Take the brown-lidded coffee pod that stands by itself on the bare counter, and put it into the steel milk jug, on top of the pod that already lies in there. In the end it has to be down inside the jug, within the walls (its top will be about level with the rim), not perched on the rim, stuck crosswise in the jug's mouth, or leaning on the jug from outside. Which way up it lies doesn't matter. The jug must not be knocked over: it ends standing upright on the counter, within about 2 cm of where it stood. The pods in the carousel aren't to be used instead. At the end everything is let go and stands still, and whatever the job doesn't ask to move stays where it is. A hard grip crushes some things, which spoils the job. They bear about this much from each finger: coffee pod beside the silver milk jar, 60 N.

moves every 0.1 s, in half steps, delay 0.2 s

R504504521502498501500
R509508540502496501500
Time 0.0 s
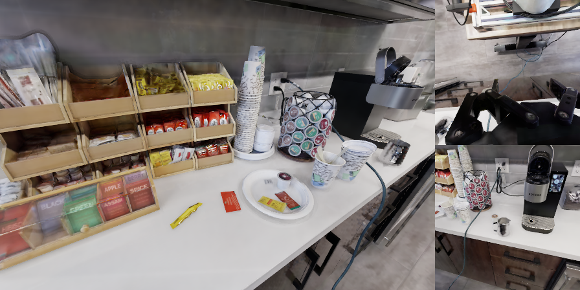C529 R641551317516597483409508460084e666445222

R516512568502494504500
R523514588502492504500
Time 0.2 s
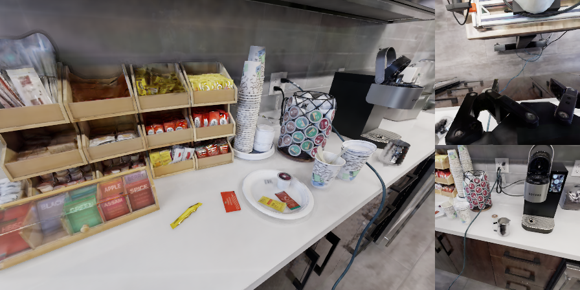C529 R641551318516597483409508459084e666445222

R529516603502490504500
R525512582500492503500
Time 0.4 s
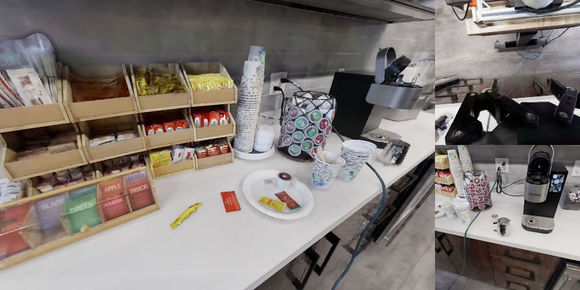C529 R641552322514598485409507459084e665444225

R526514584499490502500
R527514589502490501500
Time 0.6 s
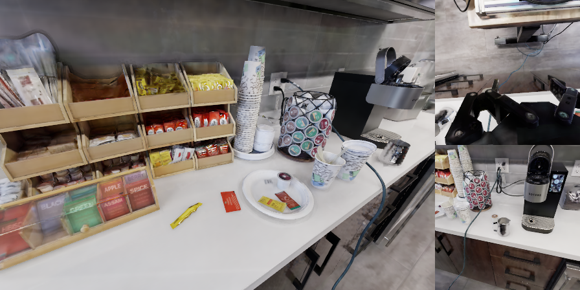C529 R643553328513598486410506457084e664442230

R529514600503488502500
R526510581502492501500
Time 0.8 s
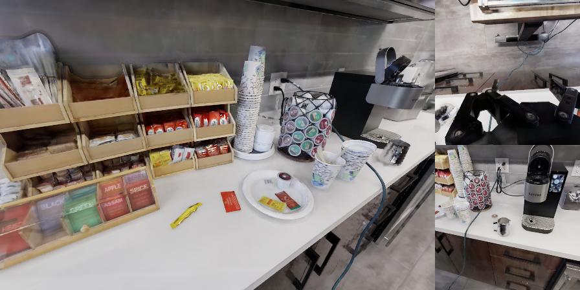C529 R644554333512598486411505456084e663441236

R528512585502492501500
R528512592502490501500
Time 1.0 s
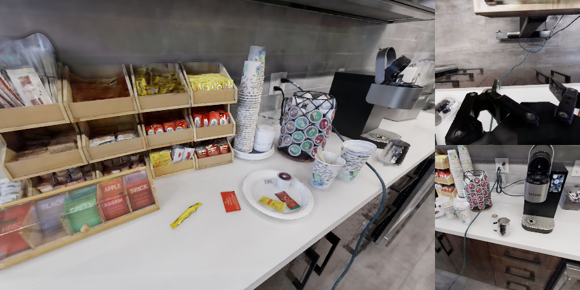C529 R645555339512599488411505454084e661440241

R529514600503488502500
R525512582502490501500
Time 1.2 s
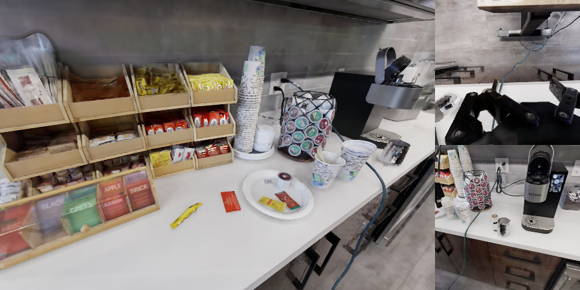C529 R646556344511599488412504452084e660440246

R524514584500492503500
R522514590502490504500
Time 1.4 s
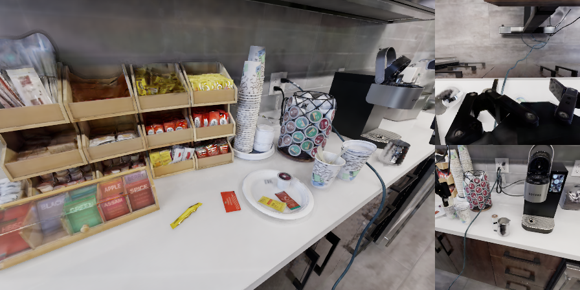C529 R648557351511599490413505450084e659440251

R523514601502490507500
R519512580502492507500
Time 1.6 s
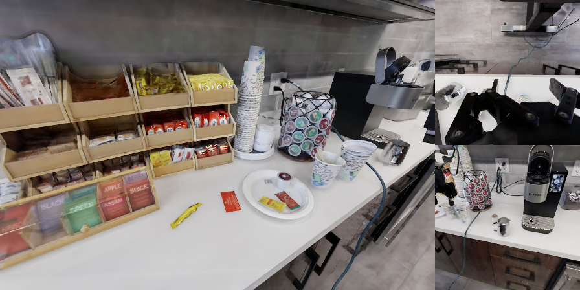C529 R649558356511599491414505449084e658440256

R521516584501492506500
R520518589502492507500
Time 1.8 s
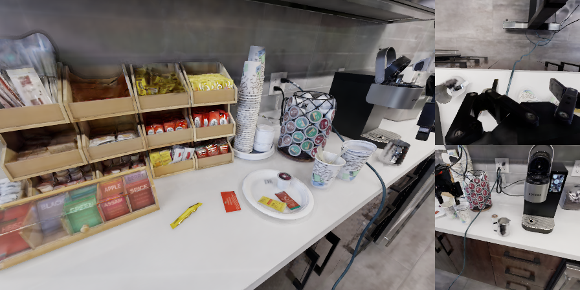C529 R651559362510599492415504447084e656440261

R520518601502490507500
R518514582504492505500
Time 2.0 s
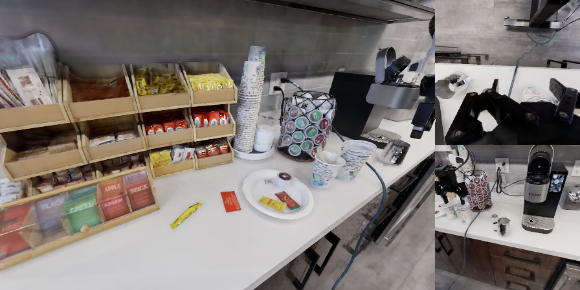C529 R652560367509599492416504446084e655441265

R520520586504492505500
R520524589504492505500
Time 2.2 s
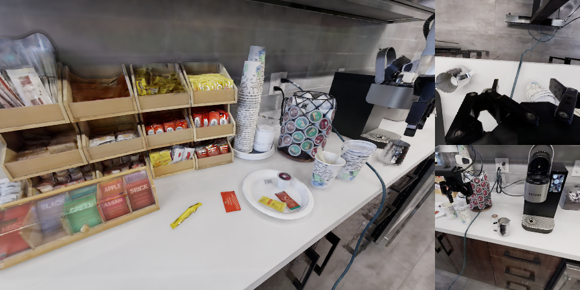C529 R653561373508599493417503444084e654442270

R520526599504490505500
R519520580502492504500
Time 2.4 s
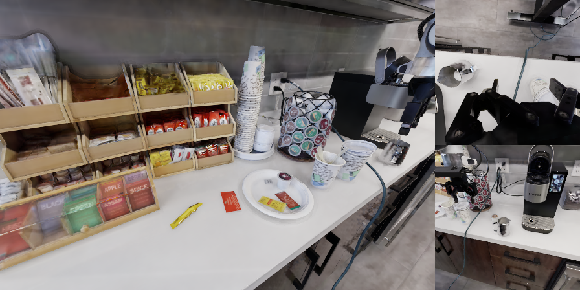C529 R654563378507600494418503443084e653444275

R519526583504492505500
R518532587502490507500
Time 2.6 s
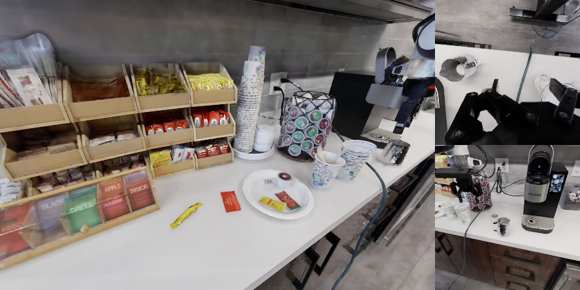C529 R655564384507600495419503441084e652446280

R521536597504490508500
R517530579504492505500
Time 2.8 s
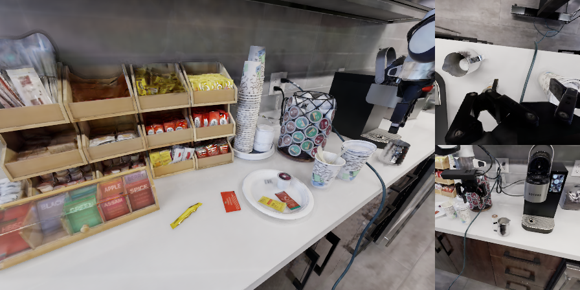C529 R656566388506600496420502440084e651448284

R516536578504492505500
R512538573504490505500
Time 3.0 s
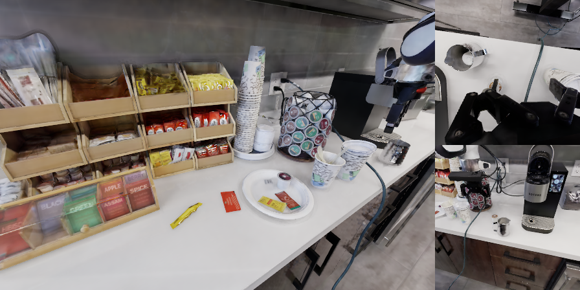C529 R658569394504600497421501438084e650450289

R509536570504490505500
R510534566504492505500
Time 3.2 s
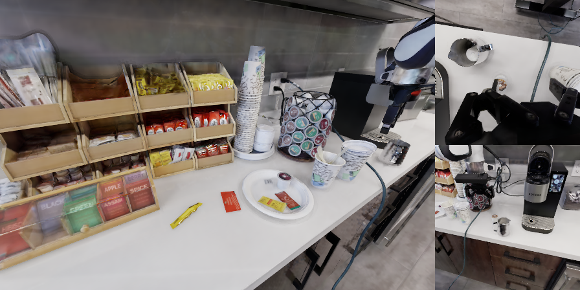C529 R659571398504600497422501437084e650453293

R509528557504494505500
R504518544504494505500
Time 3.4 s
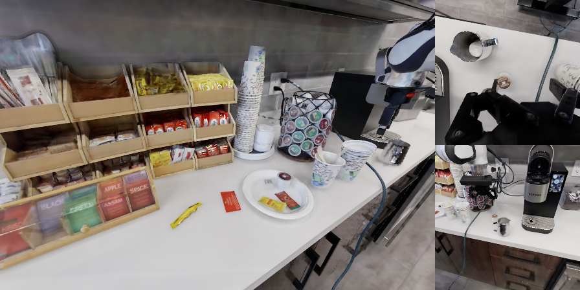C529 R660574402504600498423501436084e650456297

R502514537504494505500
R500512533504496505500
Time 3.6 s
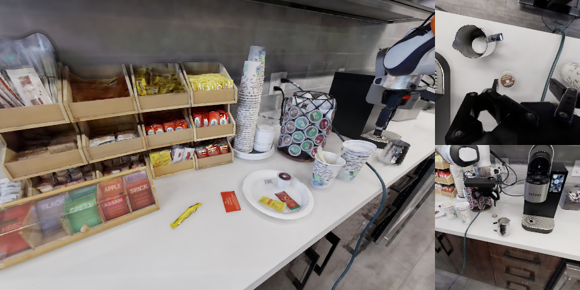C529 R661577405503600498424501435084e649458300

R500510530504496505500
R501512528504496505500
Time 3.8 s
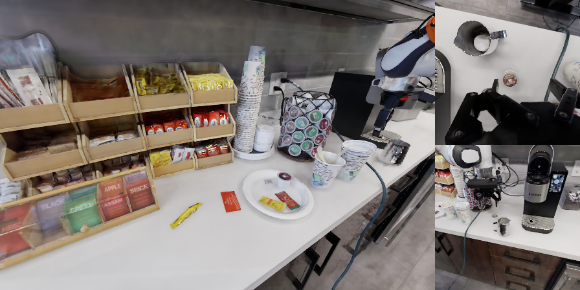C529 R661578407503600498425501434084e649459302

R501512528504496505500
R501512528504496505500
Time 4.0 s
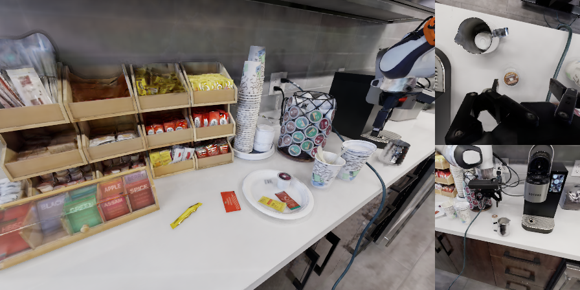C529 R661579408503600499425501434084e650460303

R500510526504496505500
R500506523502496504500
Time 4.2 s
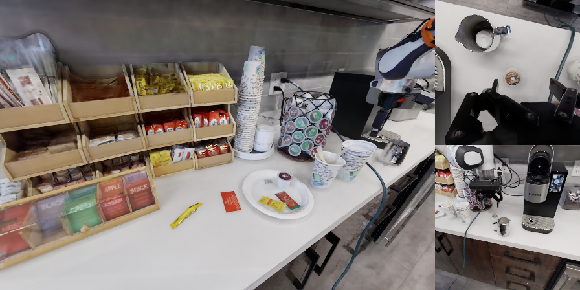C529 R661580409503600499425501434084e650461304

R499502517502498504500
R499500514
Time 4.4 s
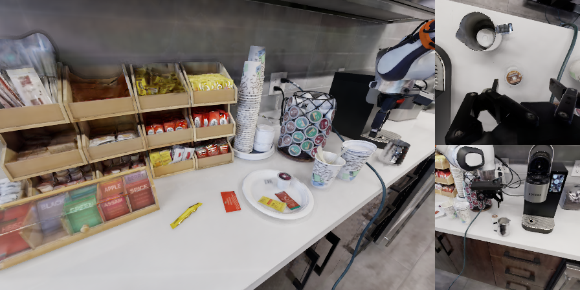C529 R662581410502600499425501433084e650462305

R499498512
R497498510
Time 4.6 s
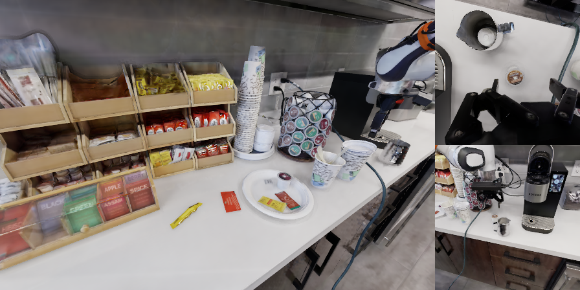C529 R662581411502600499426501433084e650462305

R498498509
R498500506
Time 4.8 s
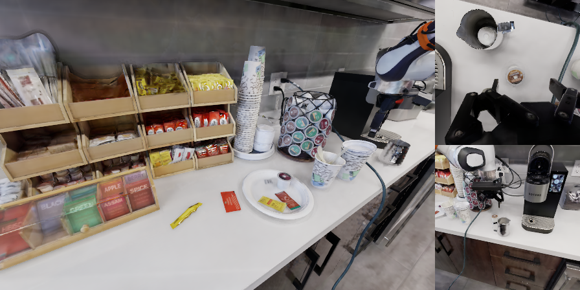C529 R662581411502600500426501433084e650462305

R500500503
R500502500
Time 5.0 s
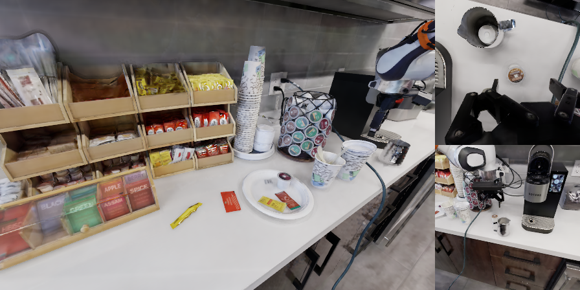C529 R661581412501600500426501433084e650463306

hold
hold
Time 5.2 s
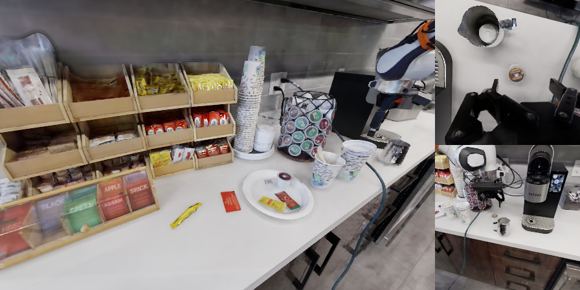C529 R662581413501600500426501433084e650463306

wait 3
R496518505
R493536512
R491560518
R493572522
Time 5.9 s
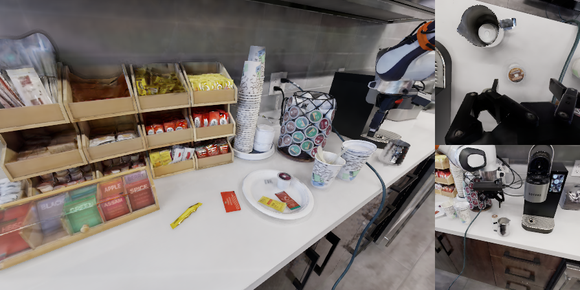C529 R661582412500600500426500433084e650463306

R494564521
R498556519
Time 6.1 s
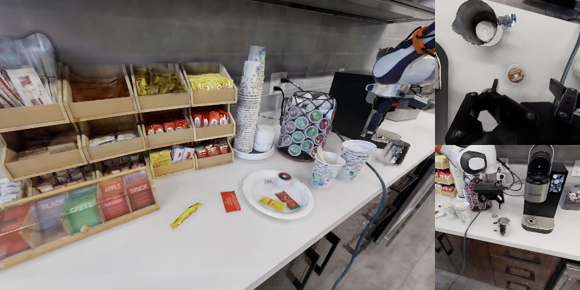C529 R660585413500600500426500433084e650465308

R499544517
R499536514
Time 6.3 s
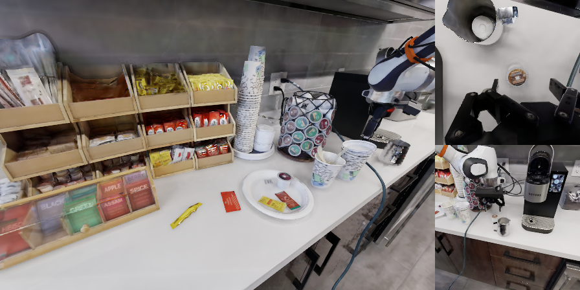C529 R660591414500600499426500433084e650468311

R500526513
R500522510
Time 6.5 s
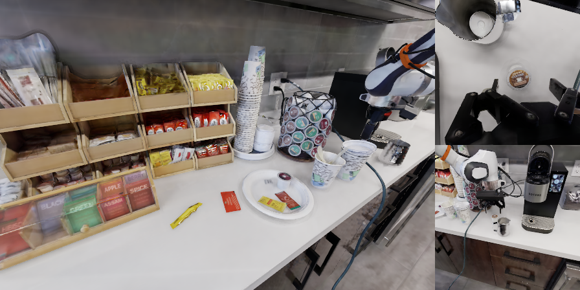C529 R660594415500600499426500433084e649470312

R501520508
R499520507
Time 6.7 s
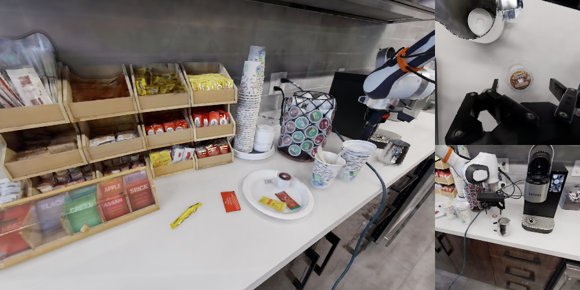C529 R660597415501600499426500433084e649471313

R501520506
R501520506
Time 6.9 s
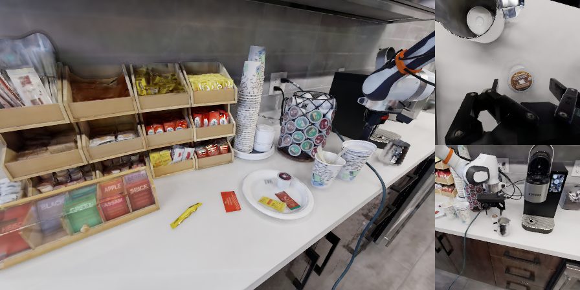C529 R660598415500600499426500433084e649472314

R501518506
R501512506
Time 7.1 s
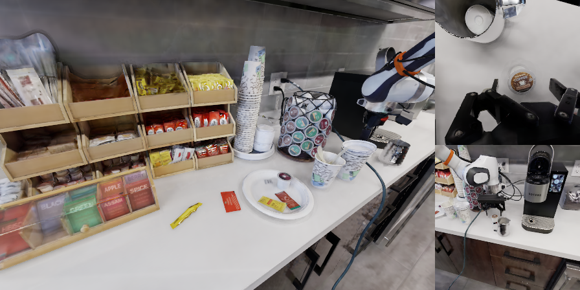C529 R660599415500600499426500433084e649473314

R501506506
R499502504
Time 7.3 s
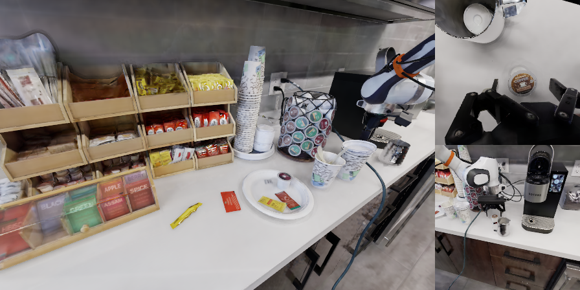C529 R660601415501600499426500433084e649474315

R499500504
hold
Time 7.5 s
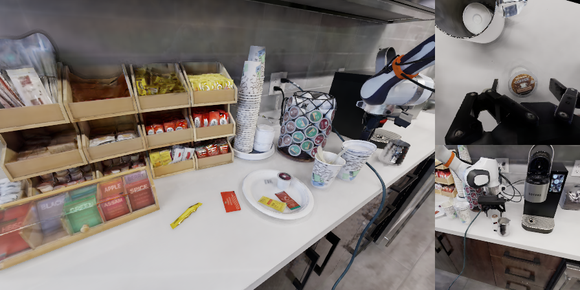C529 R660601415501600499426500433084e649474315

hold
hold
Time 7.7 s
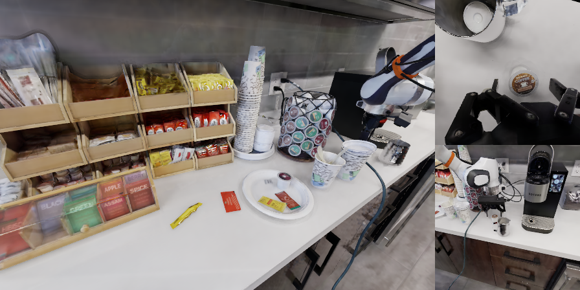C529 R660601416501600500426500433084e649474315

hold
hold
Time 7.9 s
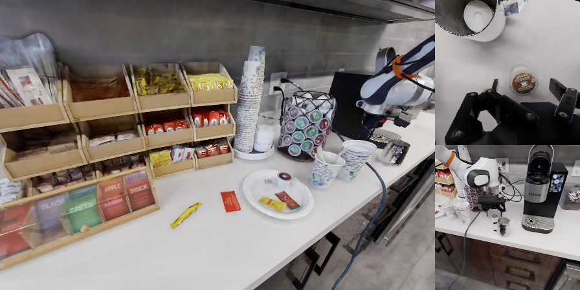C529 R660601416501600500426500433084e649474315

R500500500500500500460
R500500500500500500460
R500500500500500500460
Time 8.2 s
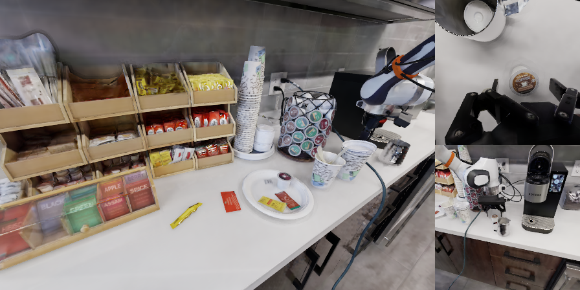C529 R660601416501600500426501433083e649474315

R500500500500500500460
R500500500500500500460
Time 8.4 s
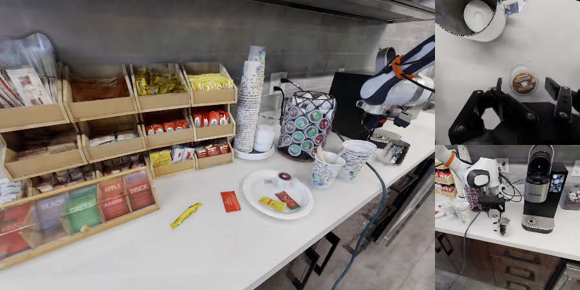C529 R660601416501600500426501433068e649474315

R500500500500500500460
R500500500500500500460
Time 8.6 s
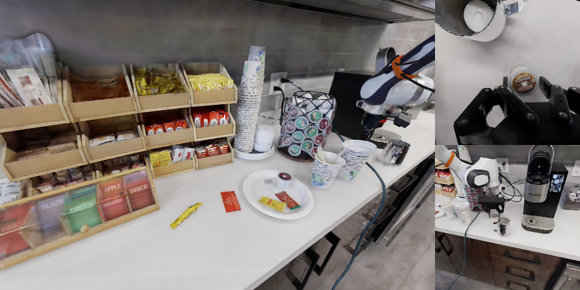C529 R660601416501600500426501433050e649474315

R501500498500500500460
R501500498500500500460
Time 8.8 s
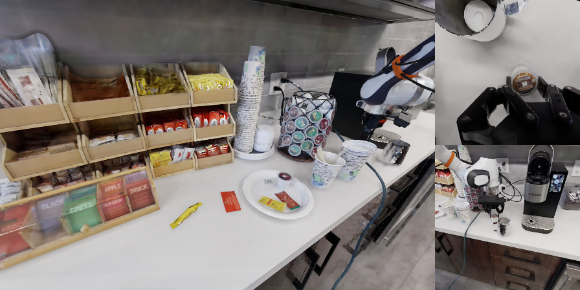C529 R660601416501600500426501433045e649474315

R501500498500500500460
hold
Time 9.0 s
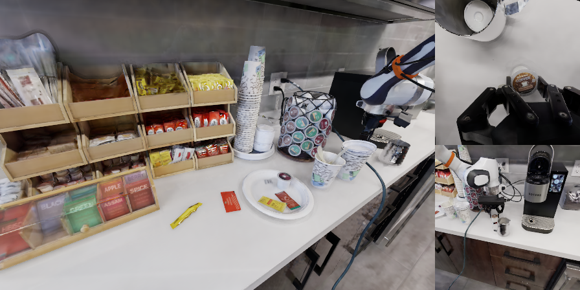C529 R660601416501600500426501433045e649474315

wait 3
R498482499
R498464499
R501420498
R504378495
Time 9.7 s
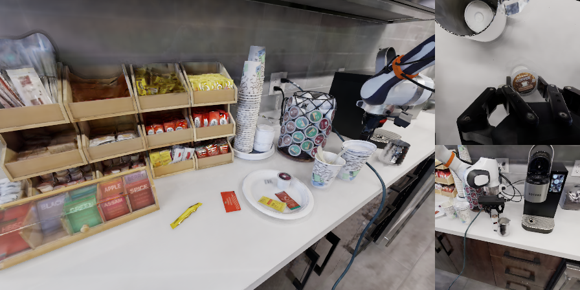C529 R660601416501600500426501433045e650474315

R524352486
R545340474
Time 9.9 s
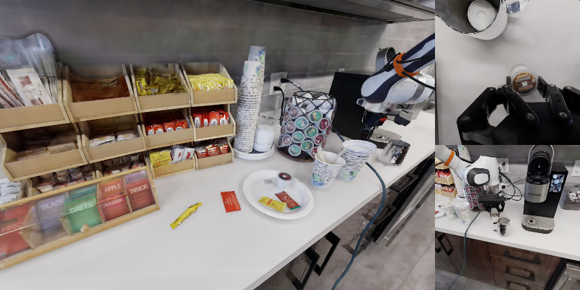C529 R659598417500600502426501433045e650472314

R571370464494498498490
R587406456494498498490
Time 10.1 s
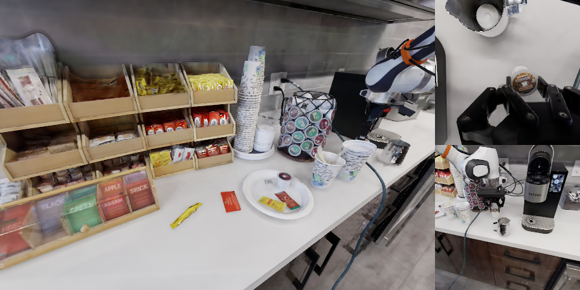C529 R660588418499600503426501433045e651468311

R595440452492498497490
R592470450494500495490
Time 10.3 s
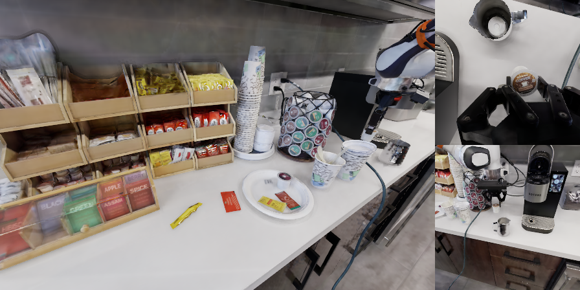C529 R665577418499600503426501433045e653464307

R581486451494500495490
R565492455494498495490
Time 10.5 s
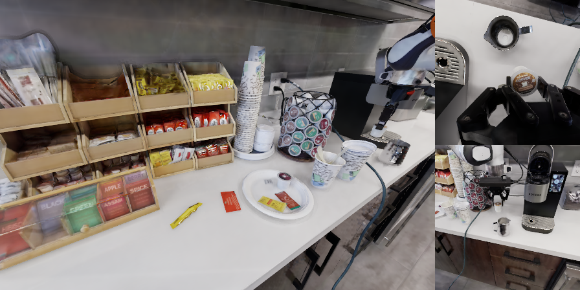C529 R672573416498600503426501433045e655462305

R553492460495498496490
R543488465495498496490
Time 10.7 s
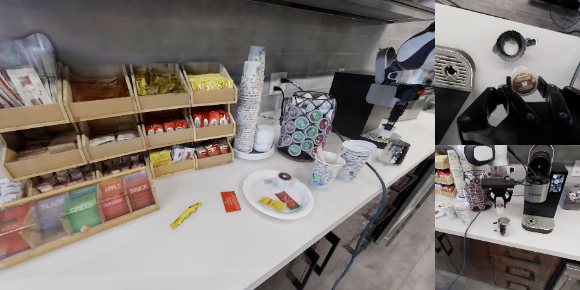C529 R679573414499600502426501433045e657462305

R530486470
R524486473
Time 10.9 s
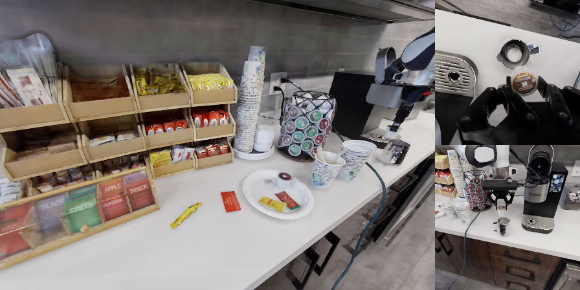C529 R683574413499600502426500433045e658462305

R521486473
R521486473
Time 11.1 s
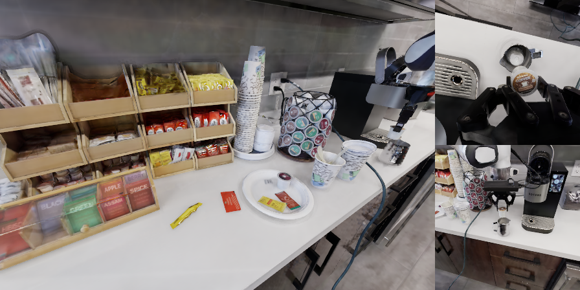C529 R685574412499600502426500433045e659462304

R524486473
R524486473
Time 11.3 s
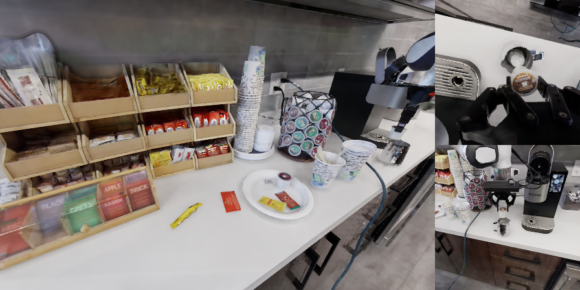C529 R686574412499600502426500432045e659462304

R524488473
R517486475
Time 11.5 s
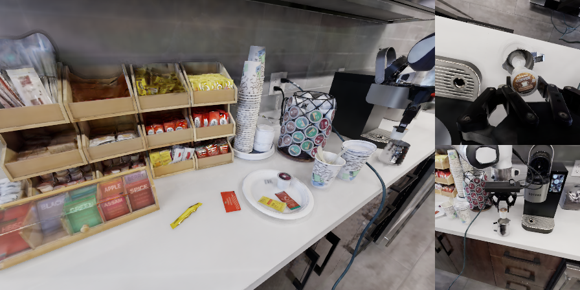C529 R687574411499600502426500432045e659462304

R511486476
R506486479
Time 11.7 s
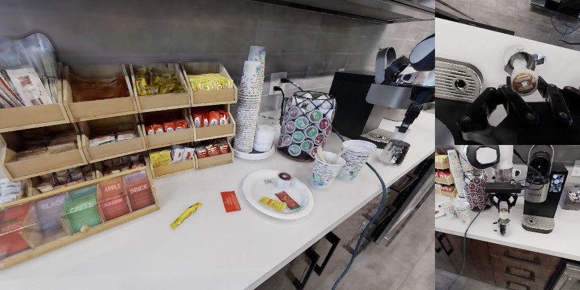C529 R689574411499600501426500432045e660462304

R503486480
R503486480
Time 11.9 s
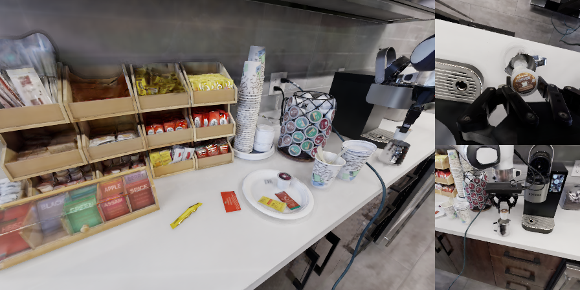C529 R690574411499600501426500432045e660461304

R503486480
R503486480
R502490484
R499494489
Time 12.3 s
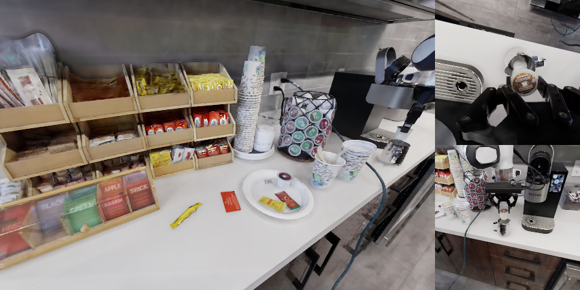C529 R690573410499600501426500432045e660461303

R496498495
hold
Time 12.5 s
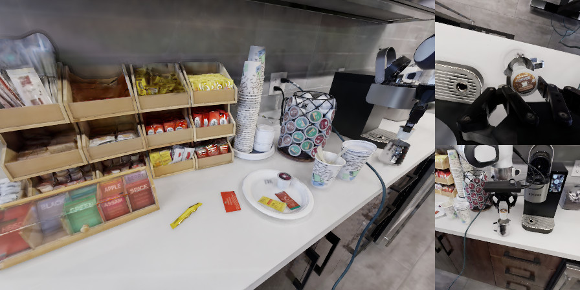C529 R690572409500600501426501432045e660460302

hold
hold
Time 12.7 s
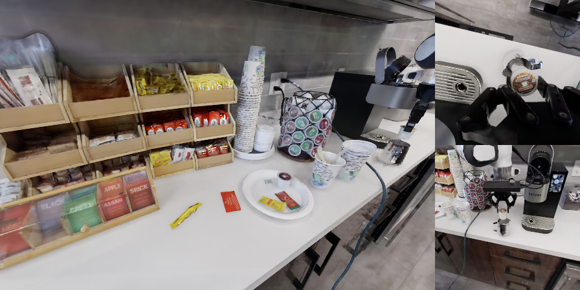C529 R690572408500600501427500432045e660459302

R503502502
R503502502
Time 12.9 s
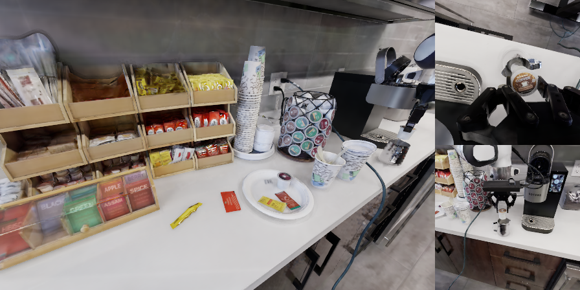C529 R690572408500600500427500432045e660459302

R502502504
R500502503
R500502503
R500502503
R500502503
R499518504
R499532504
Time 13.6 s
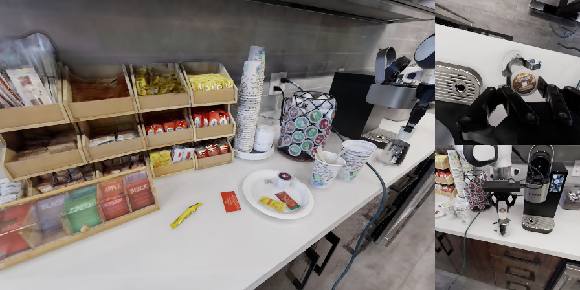C529 R690572408500600500426500432045e660459302

R498546506
R498552509
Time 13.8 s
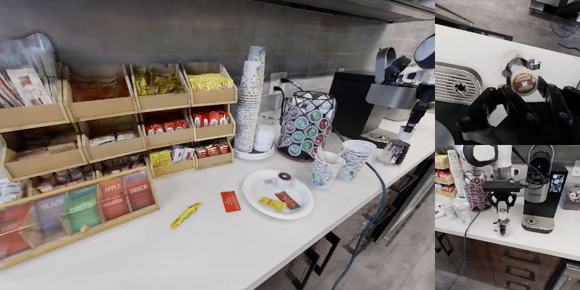C529 R690573408500600500426500432045e660460302

R499544512
R497538513
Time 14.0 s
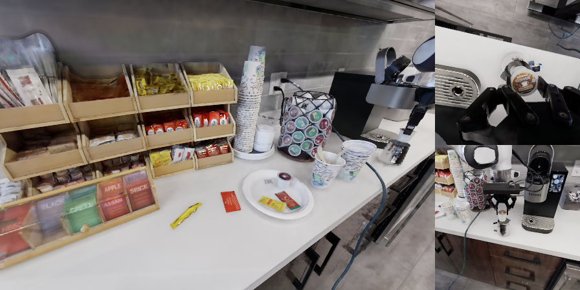C529 R690575407500600498426499432045e660461303

R496532515
R495528514506500502490
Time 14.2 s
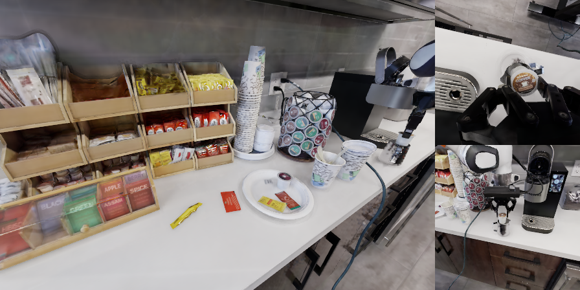C529 R690579407501600498426499432045e660462305

R495522514506500502490
R495522514506500502490
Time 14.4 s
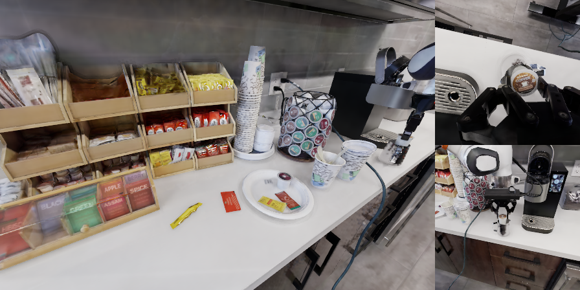C529 R691581407501600497426499432045e660463306

R495522514506502502490
R495520514508502503490
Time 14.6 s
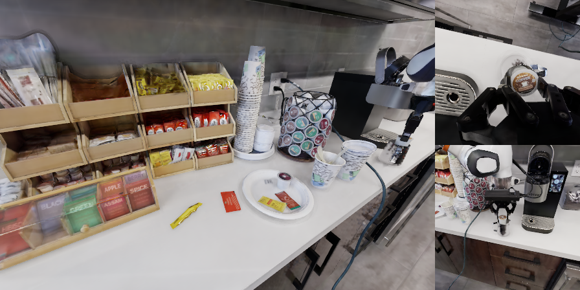C529 R690582407501600497427499432045e660463306

R495518514508502503490
R493516512508500503490
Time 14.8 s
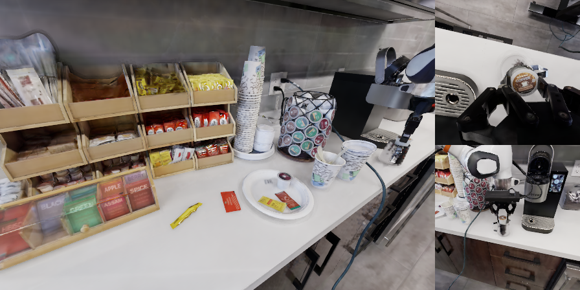C529 R691583407502600497426499432045e660464307

R493512512506500505490
R493510512506500505490
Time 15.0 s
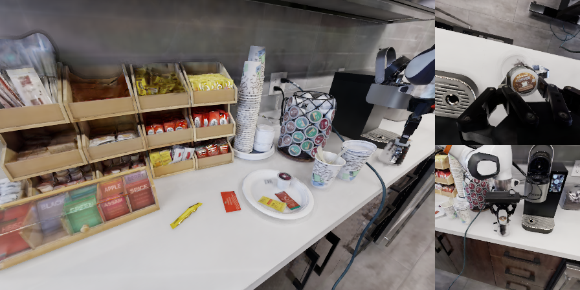C529 R691584407502600497426500432045e660464307

R493508512506502505490
R493508512506502505490
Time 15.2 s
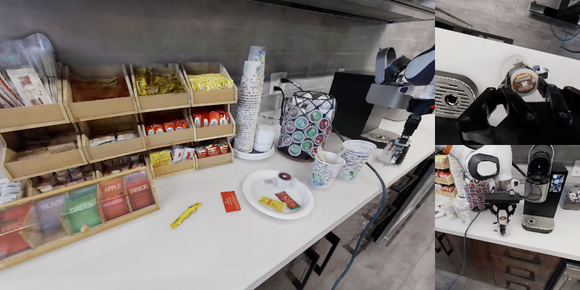C529 R691585407502600497427500432045e660464307

R493508512506502505490
R495506509505500504490
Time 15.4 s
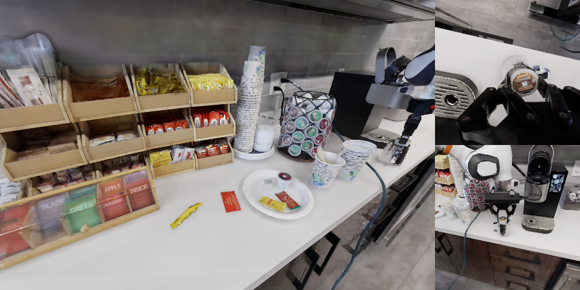C529 R690585407502600498426500432045e660464307

R499506504
hold
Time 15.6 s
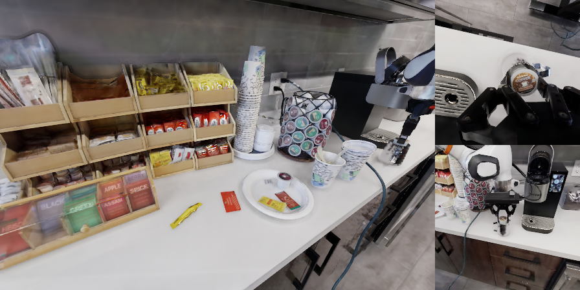C529 R690585408501600499426500433045e660464307

hold
hold
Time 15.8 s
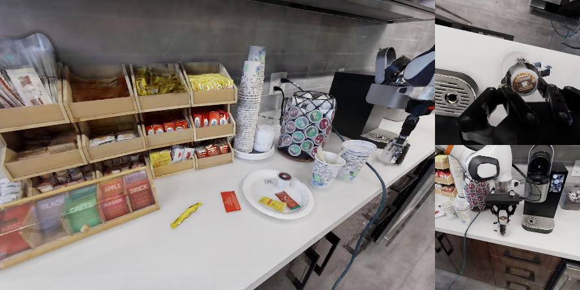C529 R690586408500600500426500433045e660465307

hold
hold
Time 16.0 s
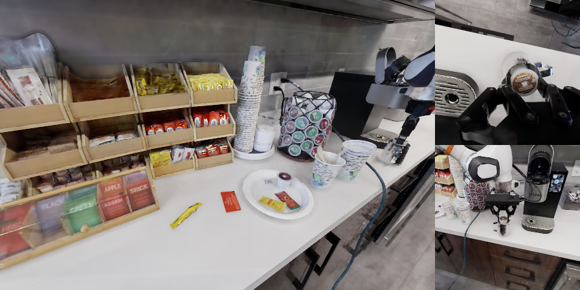C529 R690586408500600500426500433045e660465307

R500498500500498500529
R500498500500500500529
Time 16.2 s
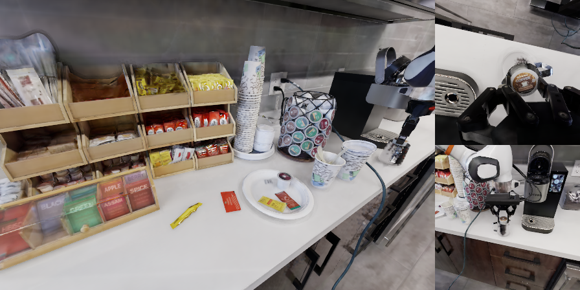C529 R690586408500600500426500433045e660465307

R500498500500500500529
R500498500500500500523
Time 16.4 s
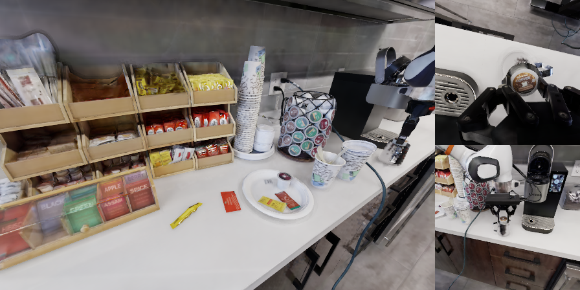C529 R690586408500600500426500432048e660465307

R500498500500500500515
R500498500500500500506
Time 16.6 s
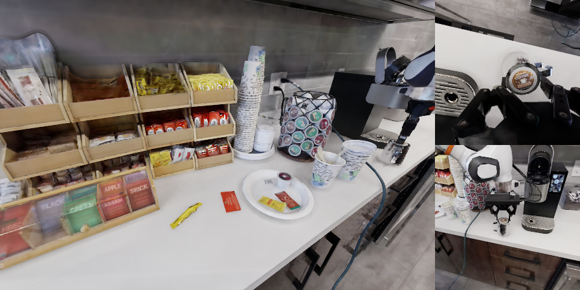C529 R690586408500600500426500432063e660465307

hold
hold
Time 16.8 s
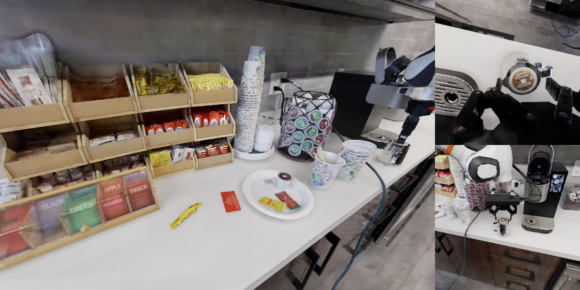C529 R690586408500600500426500432074e660465307

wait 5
R501476498
R502456497
R508412483
R514378468
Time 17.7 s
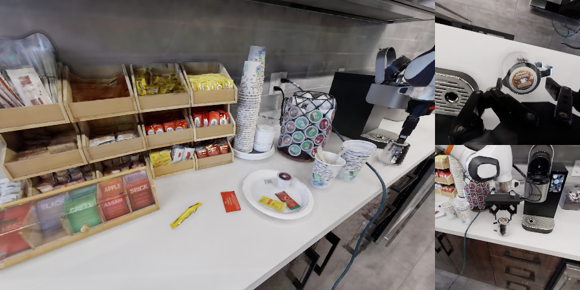C529 R690585409500600500426500432074e660464307

R519378456
R522392449
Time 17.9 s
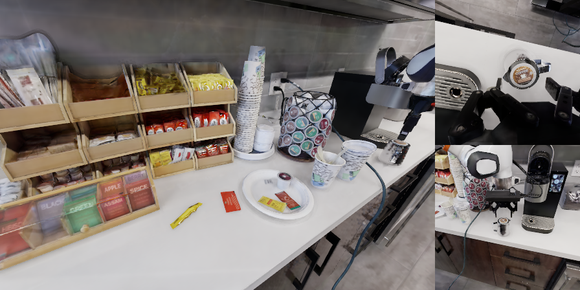C529 R690580409499600502426501433074e660462305

R515436454495500496500
R511474460492500497500
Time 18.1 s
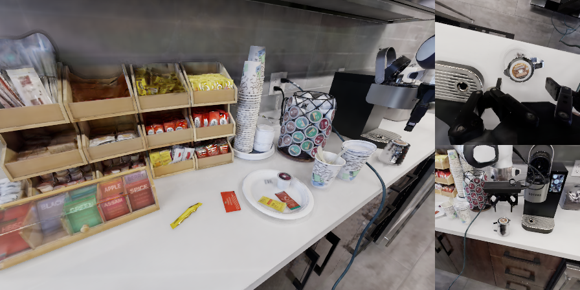C529 R691570408499600503426501433074e660459301

R506500469492498497500
R506508476492498497500
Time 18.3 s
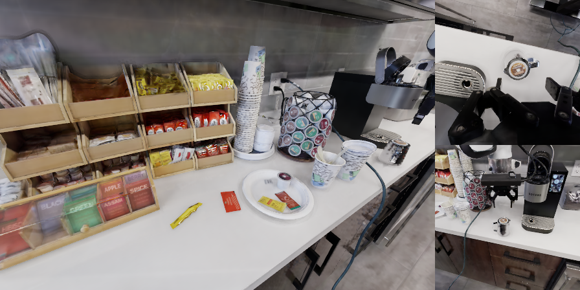C529 R692564406498600503426501433074e661456297

R507508481494498495500
R508504483494500495500
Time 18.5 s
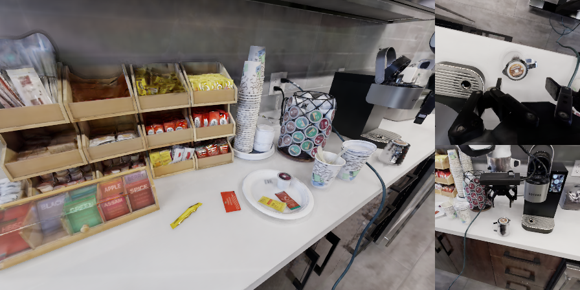C529 R692564405498600503426501433074e661455296

R505500486495500496500
R502498491
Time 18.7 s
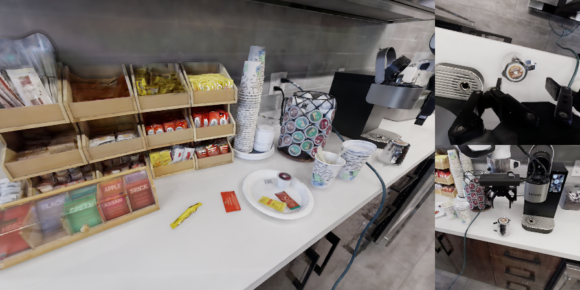C529 R692564404499600502426500432074e661455296

R501496496
R500496497
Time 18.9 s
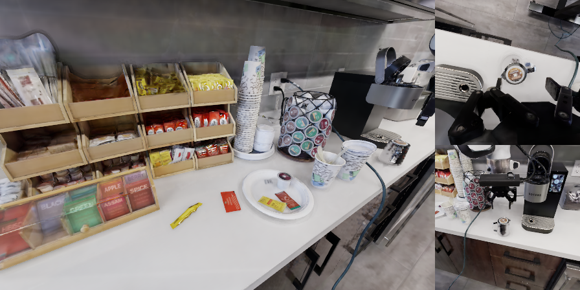C529 R693565403500600501427500432074e661455296

R498496499
hold
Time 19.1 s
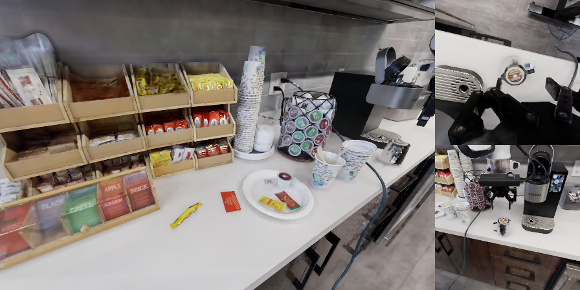C529 R693565403500600500427500432074e661455296

hold
hold
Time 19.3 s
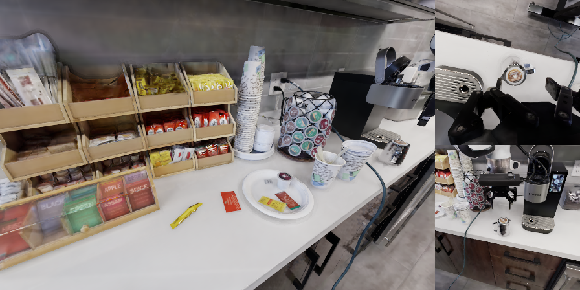C529 R693564403500600500427500432074e661455296

hold
hold
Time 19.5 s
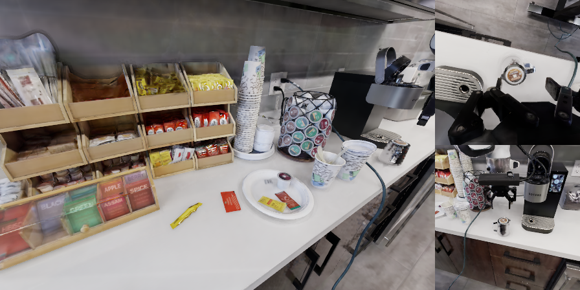C529 R693564403500600500426500432074e660455296

hold
hold
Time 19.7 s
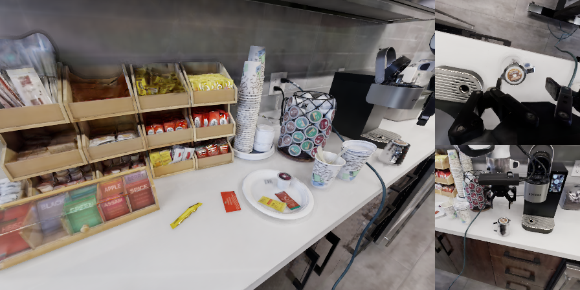C529 R693564403500600500426500433074e660455296

hold
hold
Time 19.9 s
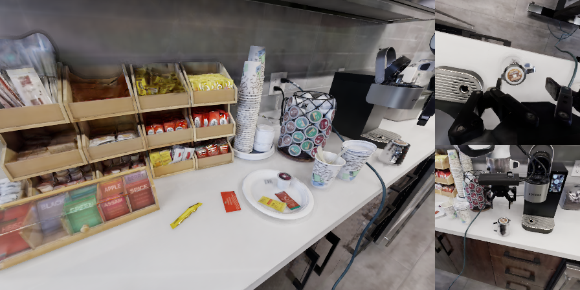C529 R693564403500600500426500433074e660455296

hold
hold
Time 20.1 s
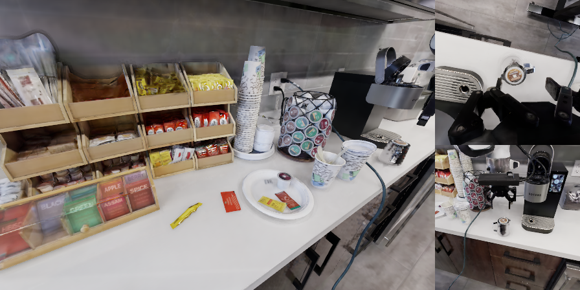C529 R693564403500600500426500433074e660455296

hold
hold
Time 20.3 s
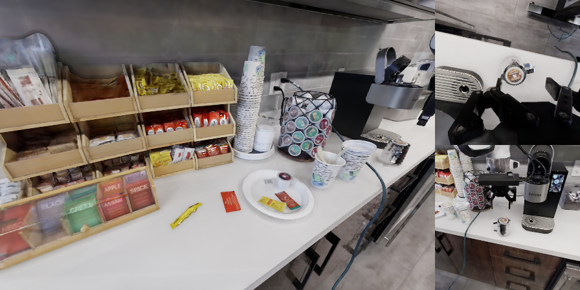C529 R693564403500600500426500433074e660455296

hold
hold
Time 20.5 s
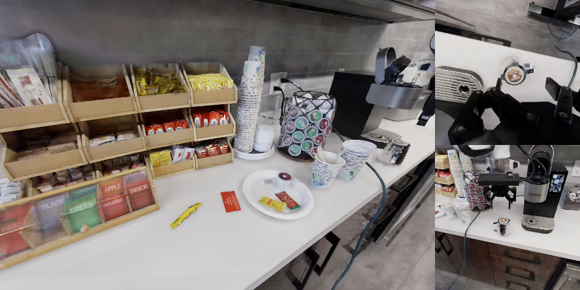C529 R693564403500600500426500433074e660455296

hold
hold
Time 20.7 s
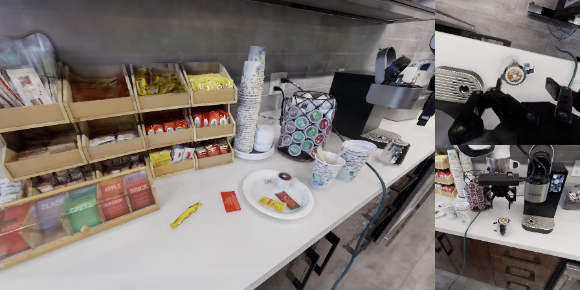C529 R693564403500600500426500433074e660455296

done
